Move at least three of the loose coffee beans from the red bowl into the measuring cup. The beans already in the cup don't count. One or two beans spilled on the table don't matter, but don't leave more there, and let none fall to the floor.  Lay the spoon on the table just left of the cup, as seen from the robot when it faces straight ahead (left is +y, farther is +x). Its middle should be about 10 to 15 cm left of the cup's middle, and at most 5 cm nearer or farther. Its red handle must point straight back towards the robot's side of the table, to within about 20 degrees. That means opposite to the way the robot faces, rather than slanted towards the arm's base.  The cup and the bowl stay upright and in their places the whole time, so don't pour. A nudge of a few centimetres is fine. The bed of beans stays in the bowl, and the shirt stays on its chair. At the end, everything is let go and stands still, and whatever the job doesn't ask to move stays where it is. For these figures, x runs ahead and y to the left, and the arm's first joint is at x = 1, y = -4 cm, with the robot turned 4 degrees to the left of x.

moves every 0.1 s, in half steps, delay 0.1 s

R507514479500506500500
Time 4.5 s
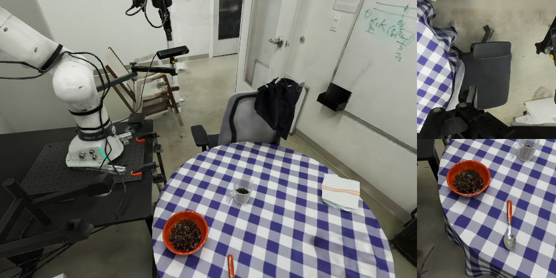C539 R459557490503597524473478594087e357496407

R515526458498512501500
R528548422500524503500
R541562393497532502500
R548574366497540502500
R547580352496544501500
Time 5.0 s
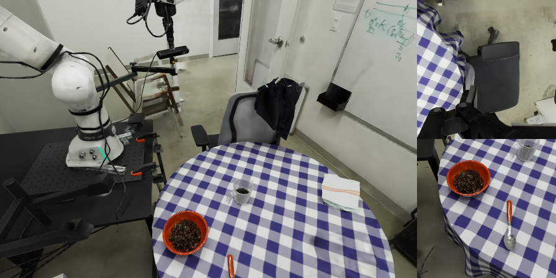C539 R464565480502597522484478596087e357496408

R544582344497546500500
R541582344497546500500
R540582345497546500500
R541582347497546500500
R543582350496546501500
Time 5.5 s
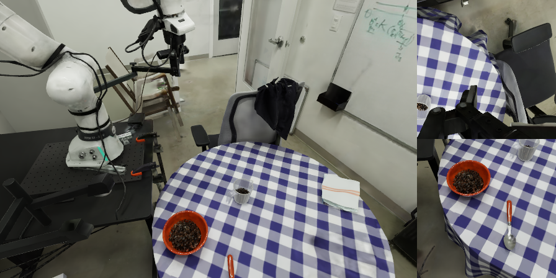C539 R474581455504598520508480598087e356496411

R547586352494546502500
R551590354494546505500
R555594356495546506500
R557596355496546508500
R560596352495546509500
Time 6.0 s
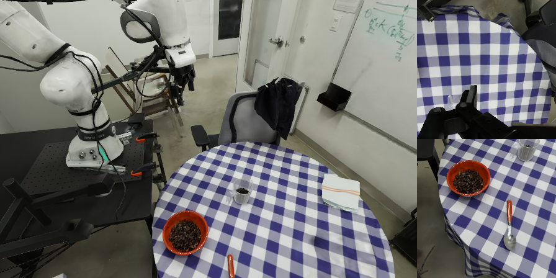C539 R483598425509598516539482590087e365493416

R559596351495546509500
R562594351495546509500
R566592350495546509500
R568592349496546511500
R569594348496544511500
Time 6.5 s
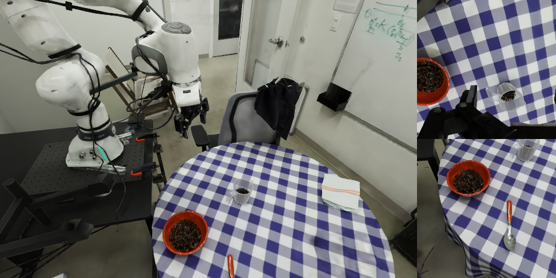C539 R492616398509599511564486576087e388489415

R571596346495544509500
R571596346495544509500
R570598349496546508500
R572598351498546507500
R572598351498548507500
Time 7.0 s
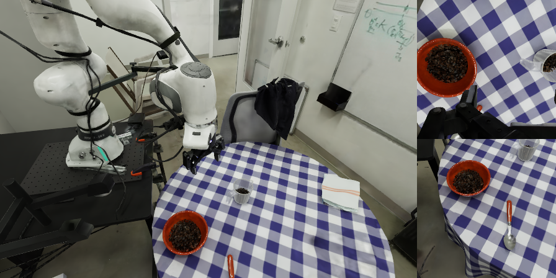C539 R501633370506600506583492556087e416494406

R571604354498548507500
R571608356496548505500
R569616363496544505500
R565622369496542505500
R562626378498538504500
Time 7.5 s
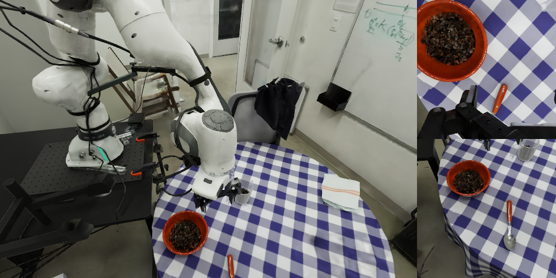C539 R510652344503600503595497530087e440509396

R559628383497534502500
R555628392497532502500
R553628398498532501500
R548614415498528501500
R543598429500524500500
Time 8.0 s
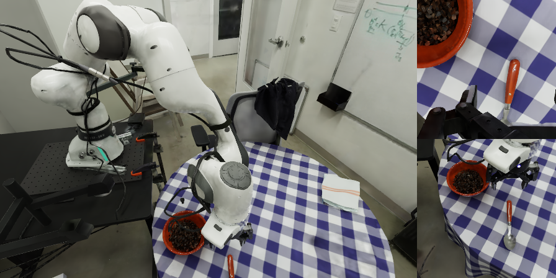C539 R517676325500600500599500510087e455531386

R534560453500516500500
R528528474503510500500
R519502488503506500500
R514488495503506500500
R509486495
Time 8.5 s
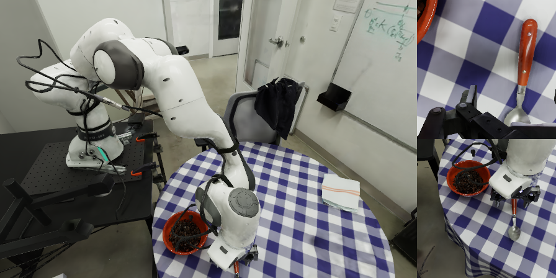C539 R521688318500600499600500504087e460545381

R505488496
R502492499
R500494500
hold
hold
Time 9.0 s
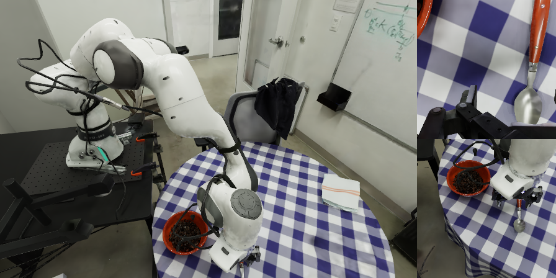C539 R522686317500600500600500502087e460545381

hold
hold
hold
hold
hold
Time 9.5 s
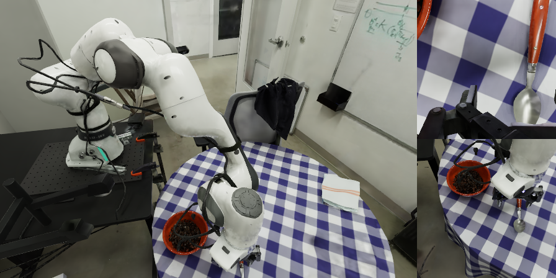C539 R523686318500600500600500502087e460545382

R516498523
R534496547
R551494566500502500500
R560492577
R544492554
R524492527
R507494502
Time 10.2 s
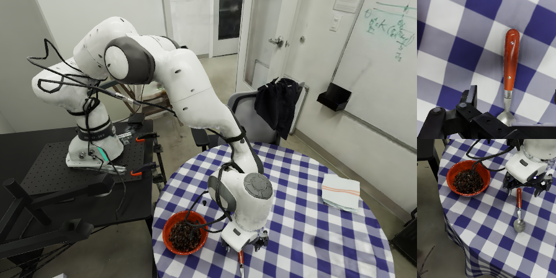C539 R531686329499600500600501501087e463545388

R497496490
R497496490
R501496494
R503498498
R503498500
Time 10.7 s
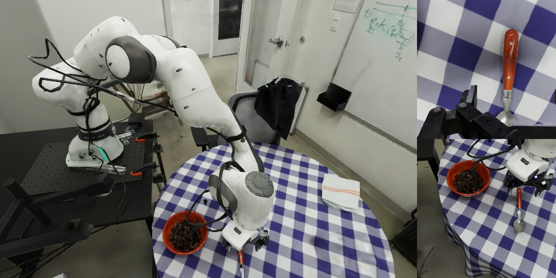C539 R531685329499600499600501500087e463545388

R504498502
R502500503
R502500503
R502500503
hold
hold
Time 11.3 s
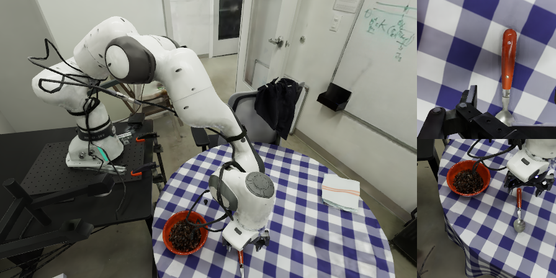C539 R531685329499600500600501500087e463545388

hold
hold
hold
R496520505500500500460
R496542508500500500460
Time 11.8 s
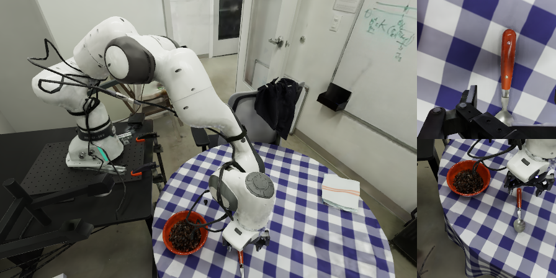C539 R531685329500600500600500500087e463545388

R495556509500500500460
R494568505499500498475
R496570498496502498491
R502566493
R507550489
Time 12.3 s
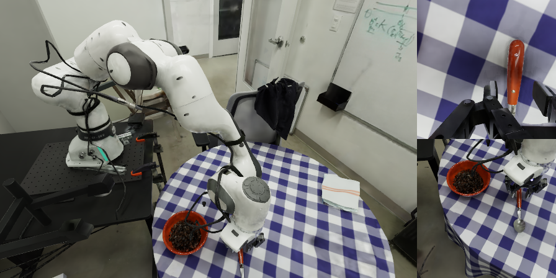C539 R529692332499600502600501500046e463548387

R511536489
R513524490498500497495
R513518490498502497495
R510516490498502497490
R507518492496502498495
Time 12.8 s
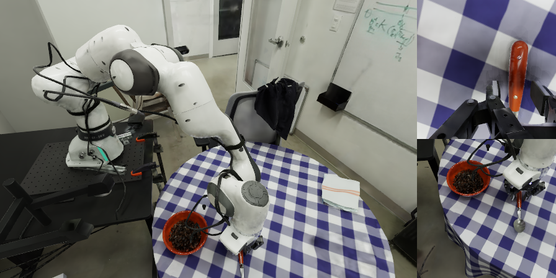C539 R530695331499600502600501500041e464551386

R505518494496500498489
R504514495497500500494
R502508496497500500464
R503502498497500500470
R502496499499500498471
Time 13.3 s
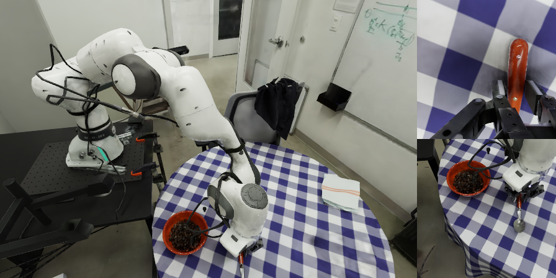C539 R530697330500600501600500500023e464553386

R500494500500500500481
R498472501500488500481
R498448501498478501481
R496408501500460503490
R492370503500448503490
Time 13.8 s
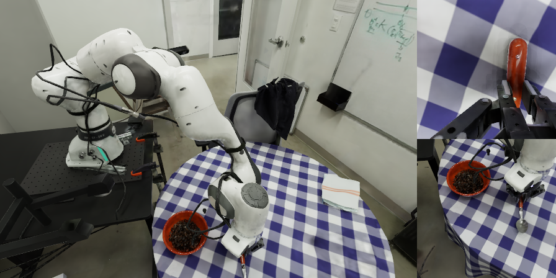C539 R532696330502600500600498506018e464552386

R480352520501438504490
R468348537502432506490
R455378583503430508490
R452410624503430508490
R449448659503432508490
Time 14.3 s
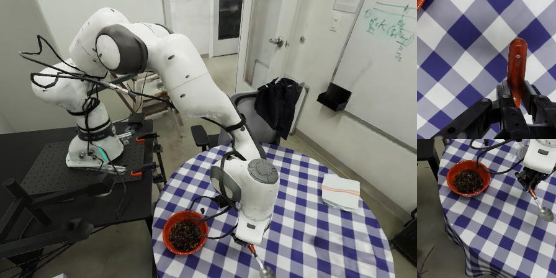C539 R535676330503600499592498540018e460538388

R451472675499434506490
R452482676498436504490
R453484671498436504490
R452480664498436504490
R454476657498436501490
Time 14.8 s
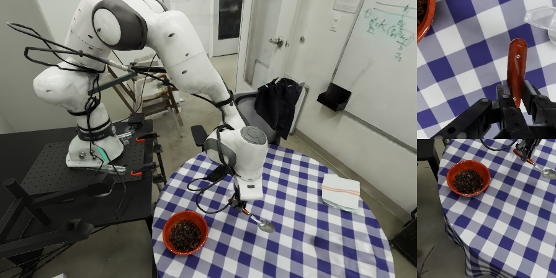C539 R532672363501600501565499576018e456525398

R456474656498436501490
R456474656498434501490
R456474656498434501490
R459476656498436501490
R460480650497434500490
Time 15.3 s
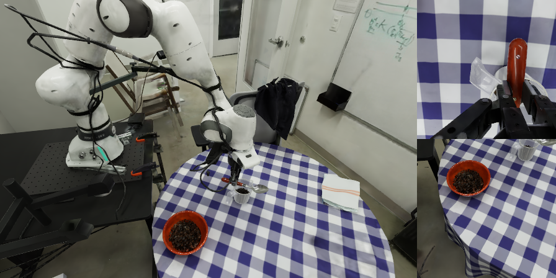C539 R529672393500600501530499595018e455520408

R462486646497434500490
R464510617497442500490
R467532589498450501490
R474556548500462500490
R480580520500470500490
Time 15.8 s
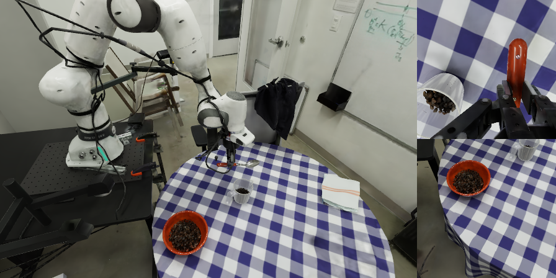C539 R525675418500600501495499600018e455520416

R487592503499476498490
R494594499499478498490
R502578499500484500490
R504560499500488500490
R506540498500492500490
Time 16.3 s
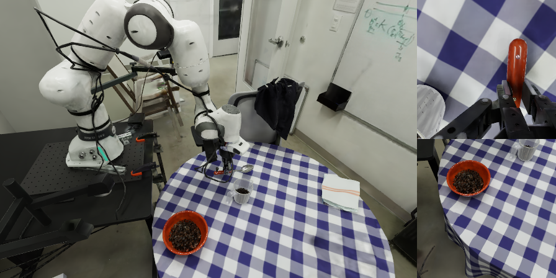C539 R522690419500600500484499599018e462529417

R504528499499494498490
R503518500
R502514499
R500508500
hold
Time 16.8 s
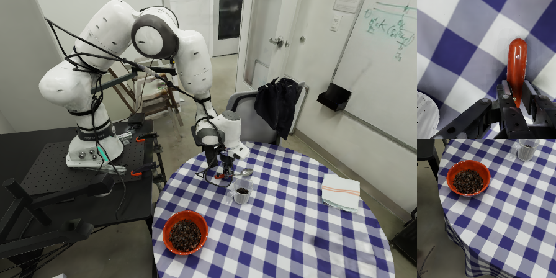C539 R523696419500600501483499599018e465535416

hold
hold
hold
hold
hold
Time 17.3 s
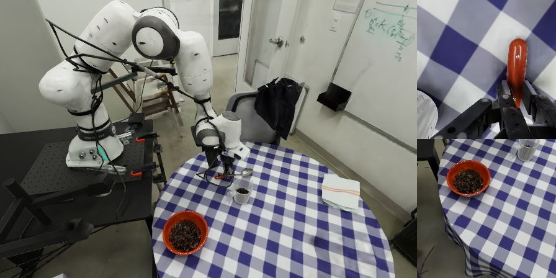C539 R524696419500600500480500598018e465535416

hold
hold
hold
hold
R496498501
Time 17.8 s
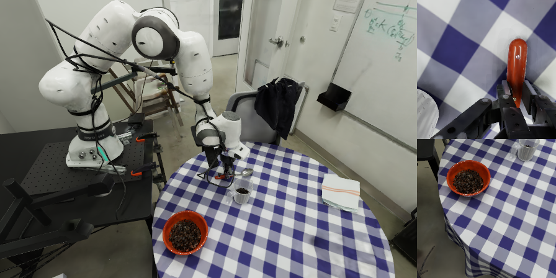C539 R524696419500600500480500598018e465535416

R496498501
R496498501501500502514
R496498501501500502512
R497498502501500502512
R497498502501500502506
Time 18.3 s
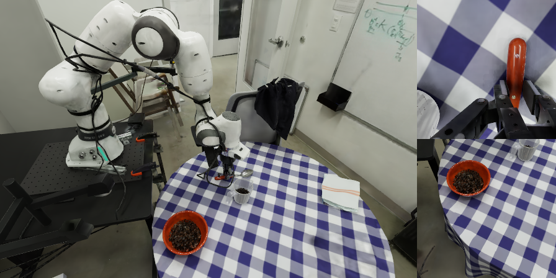C539 R523696419500600500481500598027e465535416

R498498504
R498498504
R498498504
hold
hold
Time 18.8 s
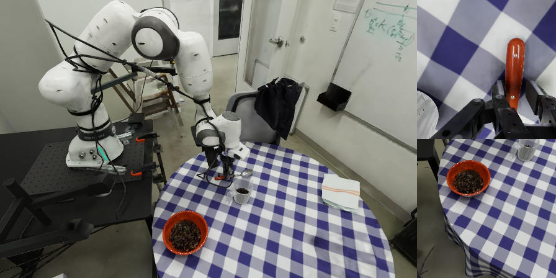C539 R523696419500600500481500598030e465535416

hold
hold
R499470498
R500442500
R500398500
R497362500
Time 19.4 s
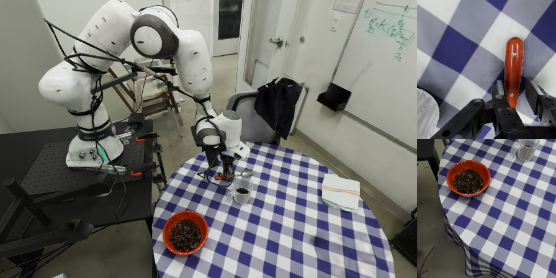C539 R524694419500600500481500598030e463533415

R485342484
R471336466
R446376428
R428418394502502499500
R416460373
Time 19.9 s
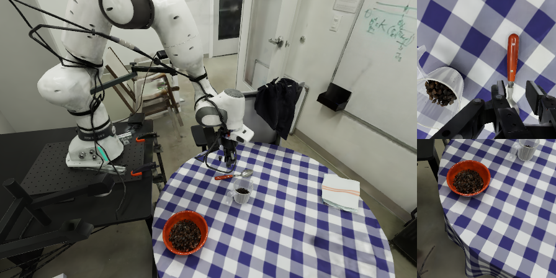C539 R522669413499600500481500598030e451515412

R415488364
R423498365502504496500
R431498369
R435496371501504494500
R437492369
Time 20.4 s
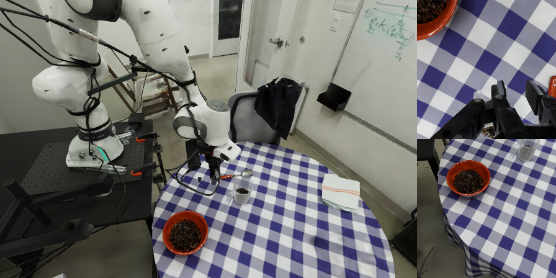C539 R505667386498600500484499599030e442509400

R438496368
R437504367499502496500
R440522370
R443538374
R455548390
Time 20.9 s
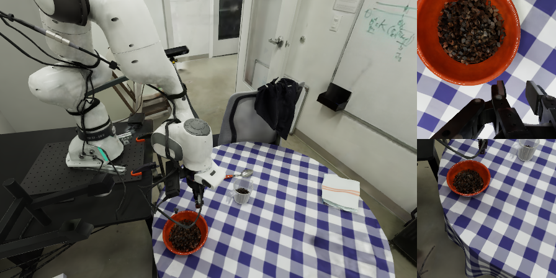C539 R491668361498600501485499599030e437509389

R465556406
R489546437
R508534461
R521522478
R525514486
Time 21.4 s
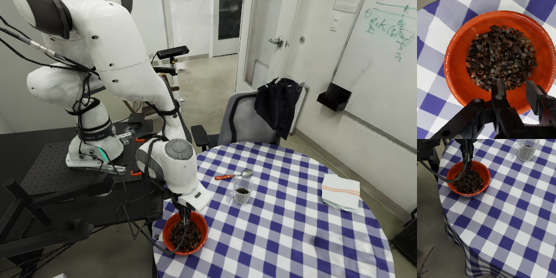C539 R482674349498600502486498599030e435512380

R523510487
R523510487
R519512488
R511512491
R504510492
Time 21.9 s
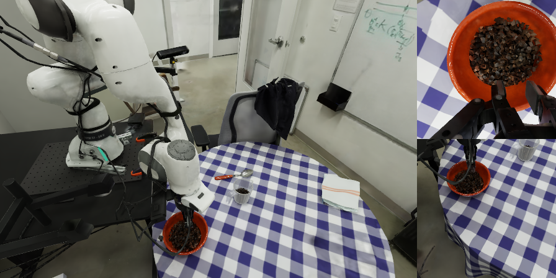C539 R485674348500600501485499599030e436513380

R499506496
hold
R497496500
R498494501
R498494501
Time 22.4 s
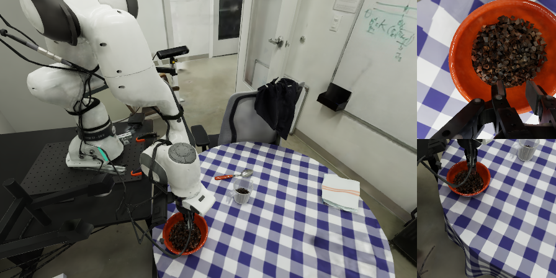C539 R486676347500600500485500599030e438515380

R498494501
R498494501
R498494501
R498494501
R498494501
R488516504500496500511
R476540508500490500511
R472562509500488500510
R470580510500490500500
R479586509500492500500
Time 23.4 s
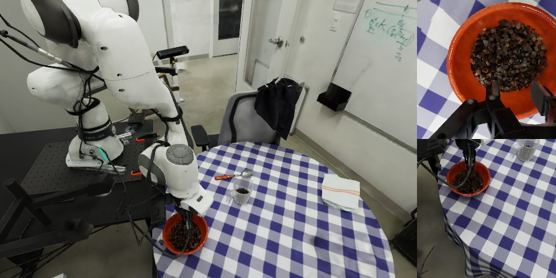C539 R484679347500600500482500598041e439517379

R486584505
R496570501
R503556498
R505546496
R506540498
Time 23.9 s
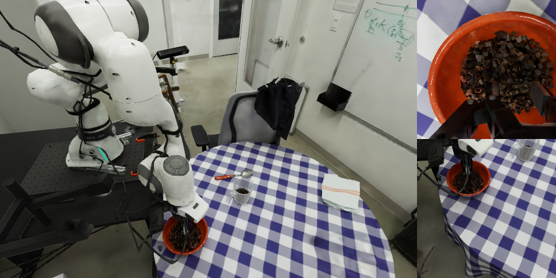C539 R481690348500600500480500598041e443524375

R504532499
R504526499
R502522499
R502520499
R500518500
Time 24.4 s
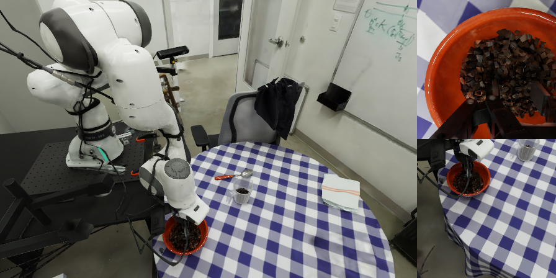C539 R481692348500600500480500598041e445527374

R500518500
R501518502
R501514502
R503508500
hold
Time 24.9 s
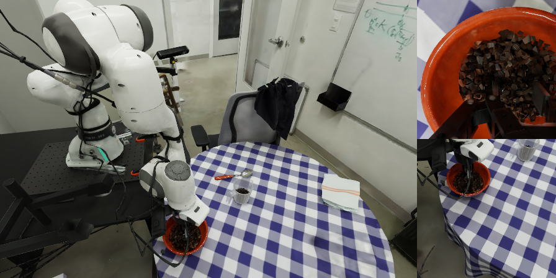C539 R481694348500600500478500597041e446528373

hold
hold
hold
hold
hold
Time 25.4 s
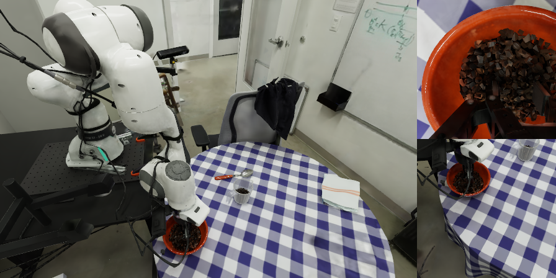C539 R482694348500600500479500598041e446528373

R500502500500500500460
R498502501500500500460
R498502501500500500460
R496500501501502502475
R493500501501502502482
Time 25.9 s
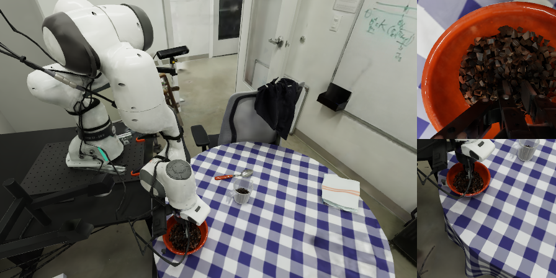C539 R482694348500600500479500598018e445528374

R493500501501500502482
R493478501501500502483
R493458501
R499422506
R505386509
R529366534
R549358560
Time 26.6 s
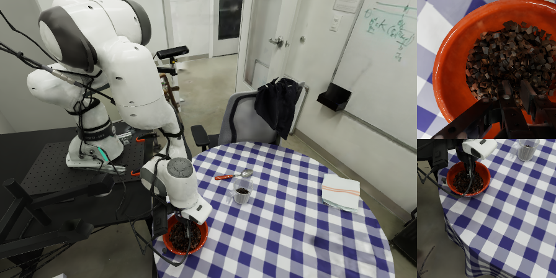C539 R485689347500600499479501598017e444525376

R570370590
R582386606
R586412608
R587432602
R590454590
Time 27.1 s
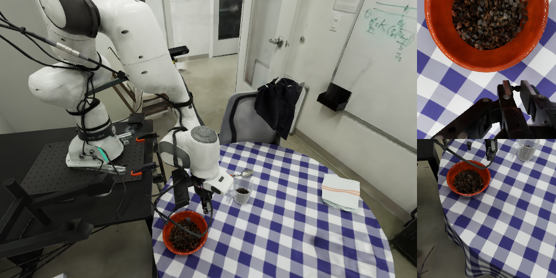C539 R501671360500600498478502598017e442514388

R594470582
R597478579
R601488581
R604496582506502501490
R607500582506502501490
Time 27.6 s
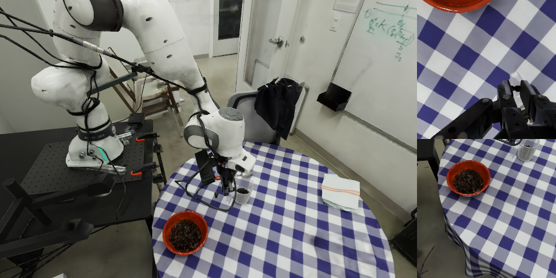C539 R520666375501600498478502598017e447514397

R600502577506502501490
R596502572505502504490
R571510556505502504490
R552520541507502502490
R526530523507502502490
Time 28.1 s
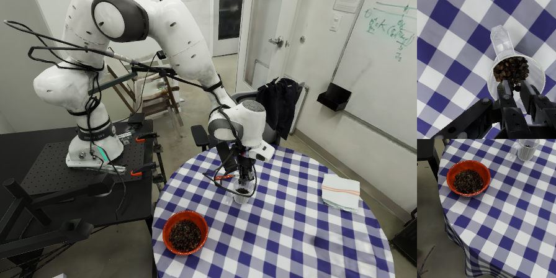C539 R538668388501600498478503597017e455521402

R510536513507504502490
R503538508506504501490
R503536508
R503534508
R502532506
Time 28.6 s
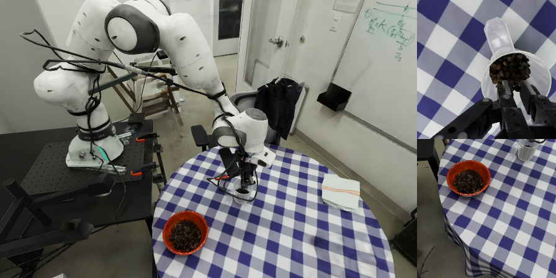C539 R539677389500600498478501598017e459528402

R498528507
R495524506
R496512505
R501500504
R502490503
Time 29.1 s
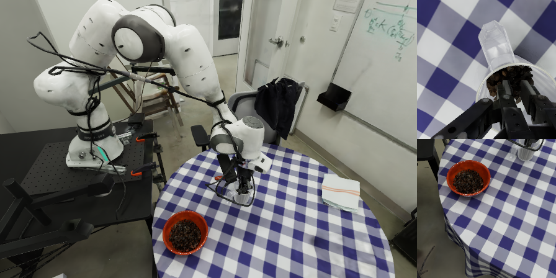C539 R538684390500600499478501598017e462532401

R505486504
R502484503
R502486503
R501486504
R500486503
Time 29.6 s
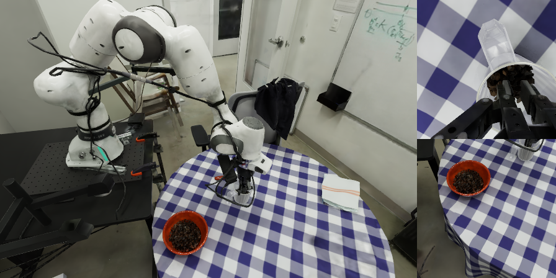C539 R538684390500600499480501598017e462533401

R498488504
R495490504
R495492504
R492494503
R491496502
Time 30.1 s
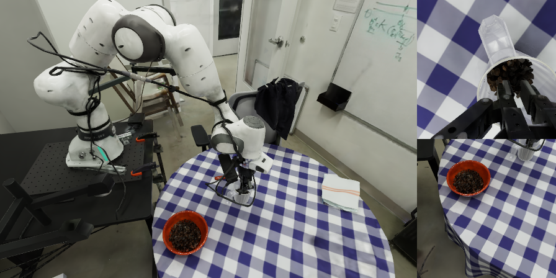C539 R539683390501600500480500598017e462532402

R488498501
R490498500
R493498501
hold
hold
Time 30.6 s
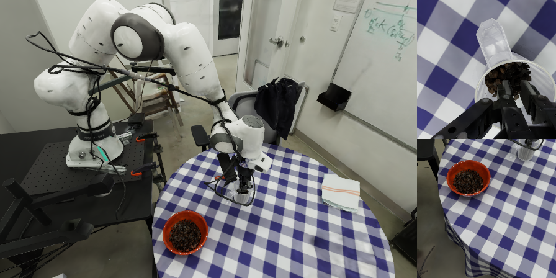C539 R538683390501600500479500598017e461532402

hold
hold
hold
R502502499500500500514
R502502499500500500510
R502502499500500500510
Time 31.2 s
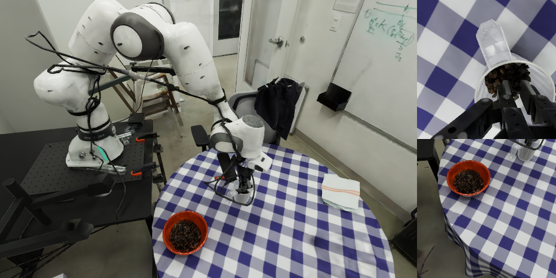C539 R538682390500600500479500598020e461531402

hold
hold
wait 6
R497476500
R496450501
R479416493
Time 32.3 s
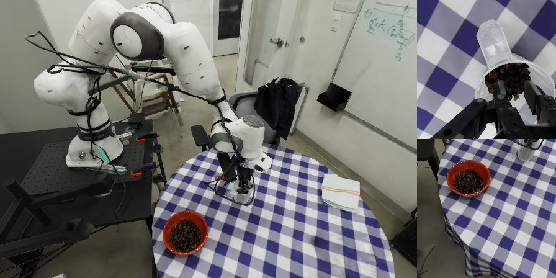C539 R538682390500600500479500598027e460530402

R462390487
R424408460
R391436435501498502500
R369470416
R363492409
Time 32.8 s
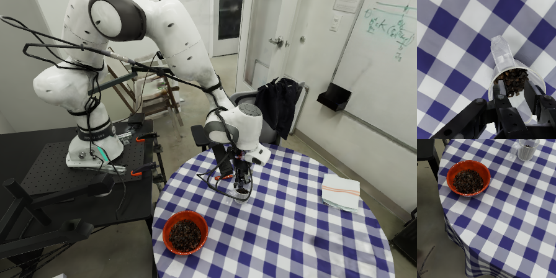C539 R530668384499600500479500598027e453520400

R371502408
R377502413
R382502417499498496500
R383498418
R389506422
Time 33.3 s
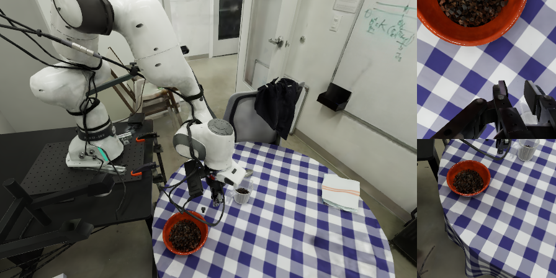C539 R506670365498600501478499598027e444514391

R391514425
R398528427
R403540431
R419550441
R432560449
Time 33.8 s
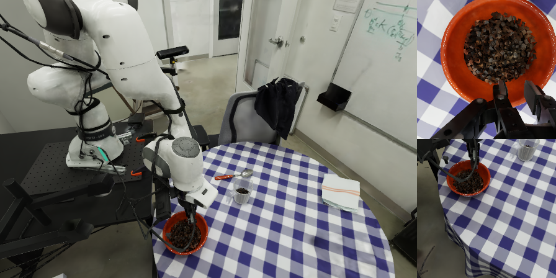C539 R485675349498600501478499598027e438514382

R460570468
R480576480
R499576493498496497500
R512574493498494497500
R517564492498494497500
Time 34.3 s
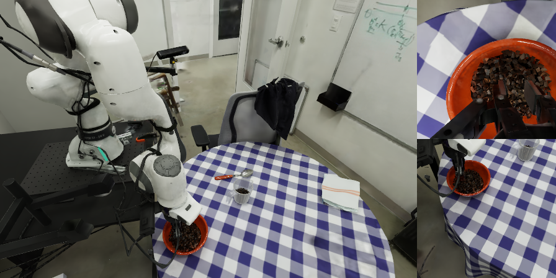C539 R475685344498600501479498598027e438520374

R518552491498496497500
R518544491498496497500
R515538491496496495500
R514528492496496495500
R512520493496496495500
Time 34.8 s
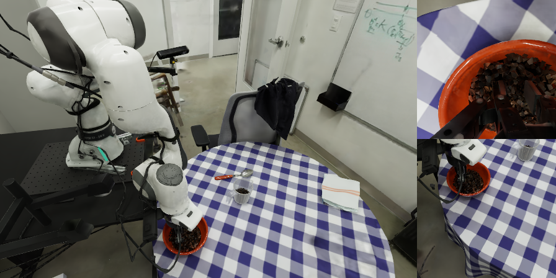C539 R476692344498600502479498598027e442526371

R512516493
R512512493
R512510493
R511512494
R509512495
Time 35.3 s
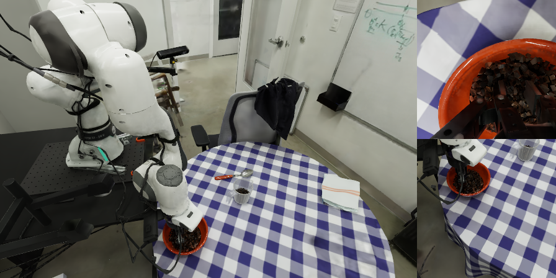C539 R476693344499600501477499597027e442527371

R506510498
R504506499
R503504500
R503506500
R503504500
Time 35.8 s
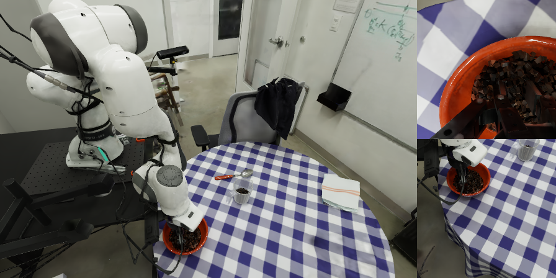C539 R477694343500600500476500597027e443528370

R503504500
R503504500
R503504500
R501504502
R501504502
R501504502
R501504502
R501504502500500500473
R501506502500500500473
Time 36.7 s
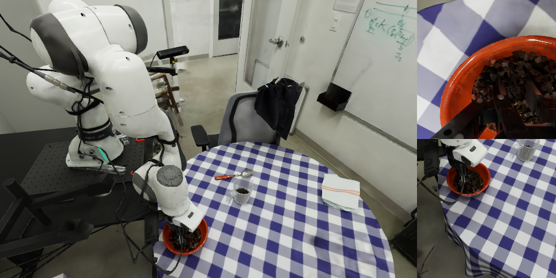C539 R477694343500600500477500597026e443528370

R501506502501500502474
R498500504501500502490e501498502
R498500504501500502493
R498500504501500502493
R498478504501500502493
R498456504
R506420511
R513384517
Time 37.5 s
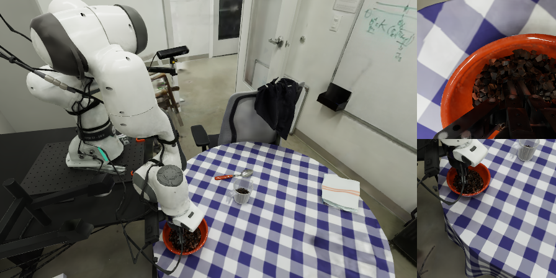C539 R478693343501600500477500597006e442527371

R541364547
R563358575
R582370603
R591388617
R592414619
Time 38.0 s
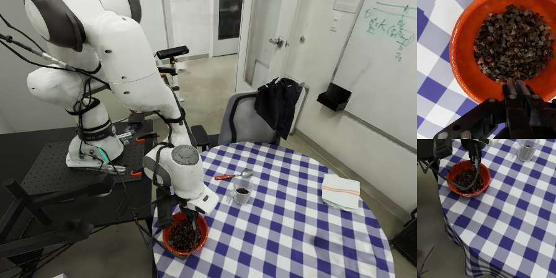C539 R491677349501600499477501597006e440517380

R590434610
R593454597
R596466588
R599476585
R603484587
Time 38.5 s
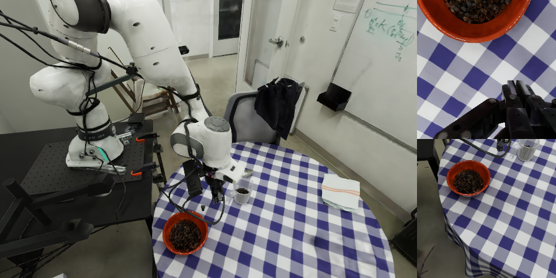C539 R510668367501600499476502597006e444514392

R606492588
R607496589
R606498588
R602496583
R580506567
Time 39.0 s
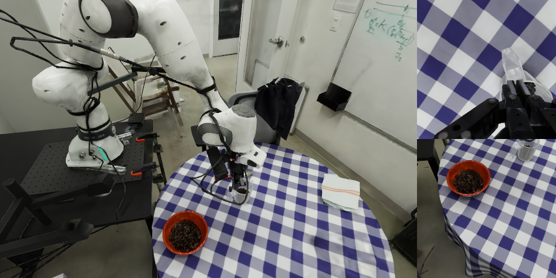C539 R530668382501600498476502597006e452519399

R559514553
R533526533
R513532520
R505536514
R504536512
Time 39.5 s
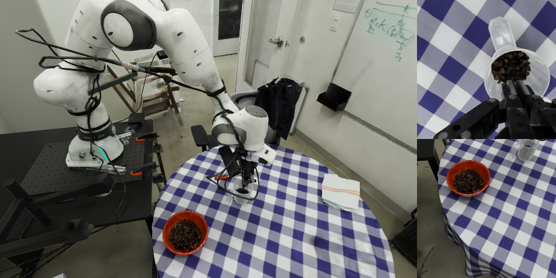C539 R539673388501600499476502597006e457525402

R504532512
R501530512
R497526512
R494522512
R497508510
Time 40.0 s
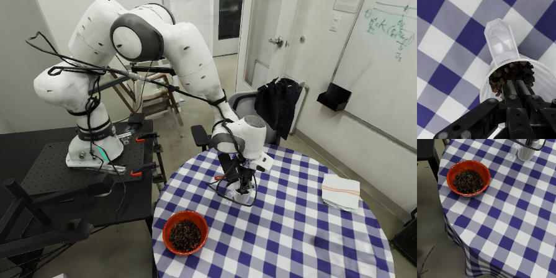C539 R538683389499600499476500597006e461532401

R499496508
R502486506
R505482506
R505482506
R503482508
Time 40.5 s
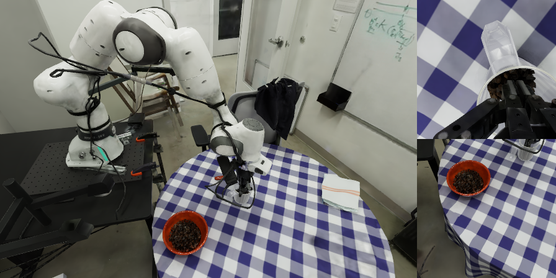C539 R538685389500600500476500597006e462534401

R501482507
R498484507
R495486506
R492488503
R490490500
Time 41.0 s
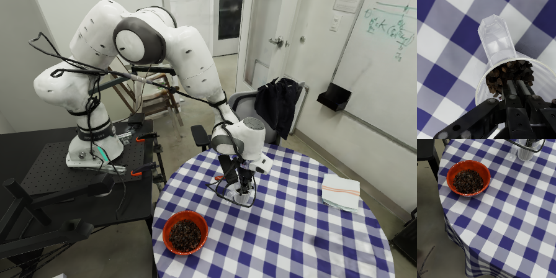C539 R539684390501600500478500598006e462533401

R489494499
R489496499
R490498500
R493500501
hold
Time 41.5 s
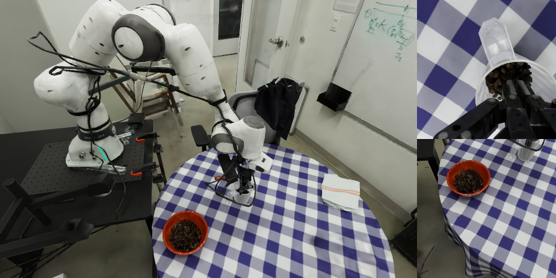C539 R538683390500600500477500597006e461532402

hold
hold
hold
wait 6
R503500500500500500514
R503500500500500500510
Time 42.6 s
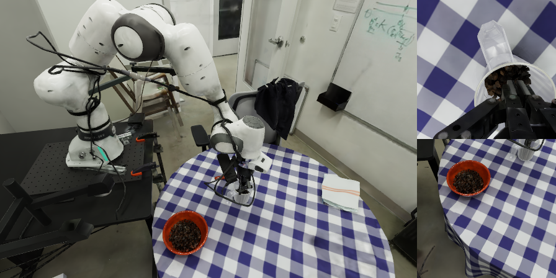C539 R537683390499600500477500597006e461532402

R503500500500500500510
hold
hold
hold
hold
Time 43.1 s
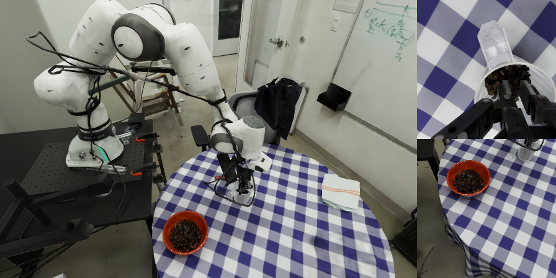C539 R538683390499600500477500597016e461532402

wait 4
R498478501
R496454501
R488418504
R478390507
R459376522
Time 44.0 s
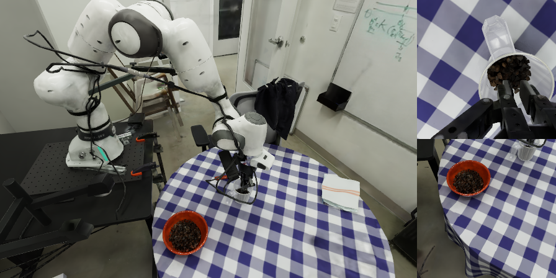C539 R539677390500600500477500597016e459528402

R443374534
R436392542501500502540
R435412543501502502540
R449448532501502502540
R462474519501504502540
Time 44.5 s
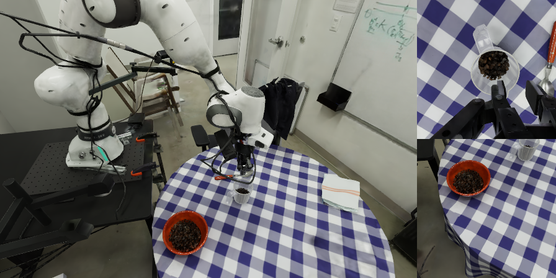C539 R534657394500600500475500597036e449514406

R475494510501504502540
R484504505500506500533
R488504504500504500520
R492502503500504500507
R495500504
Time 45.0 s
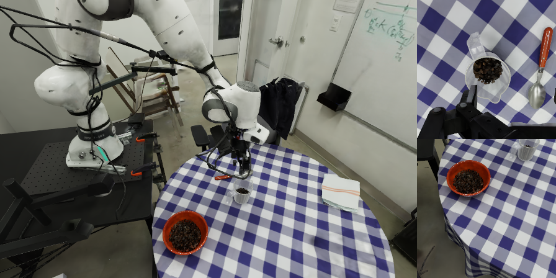C539 R531655396499600500476500597087e446510407

hold
hold
hold
hold
R499498496
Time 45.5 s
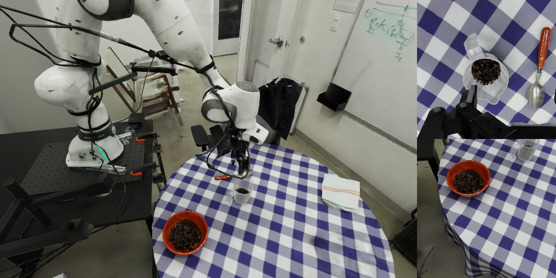C539 R530655397499600500477500597087e446510407

R499498496
hold
hold
hold
hold
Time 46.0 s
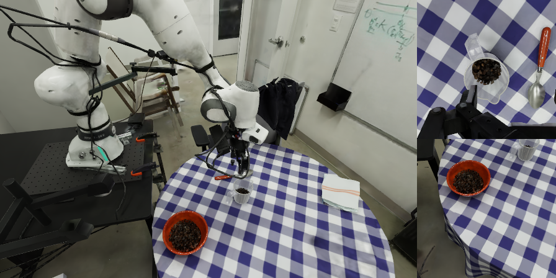C539 R530655396500600500477500597087e445510407

hold
hold
hold
hold
hold
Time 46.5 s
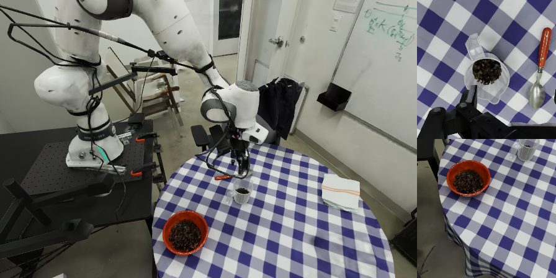C539 R530655396500600500477500597087e445510407

hold
hold
hold
hold
hold
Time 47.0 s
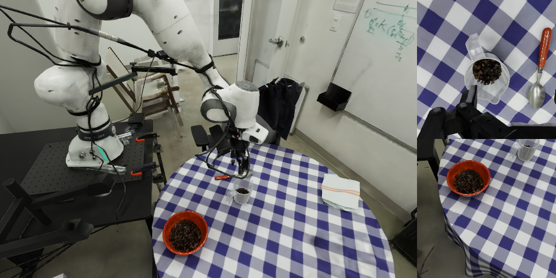C539 R530655396500600500477500597087e445510407

hold
hold
hold
hold
hold
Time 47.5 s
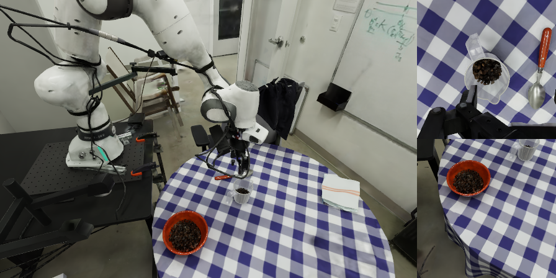C539 R530655396500600500477500597087e445510407

done
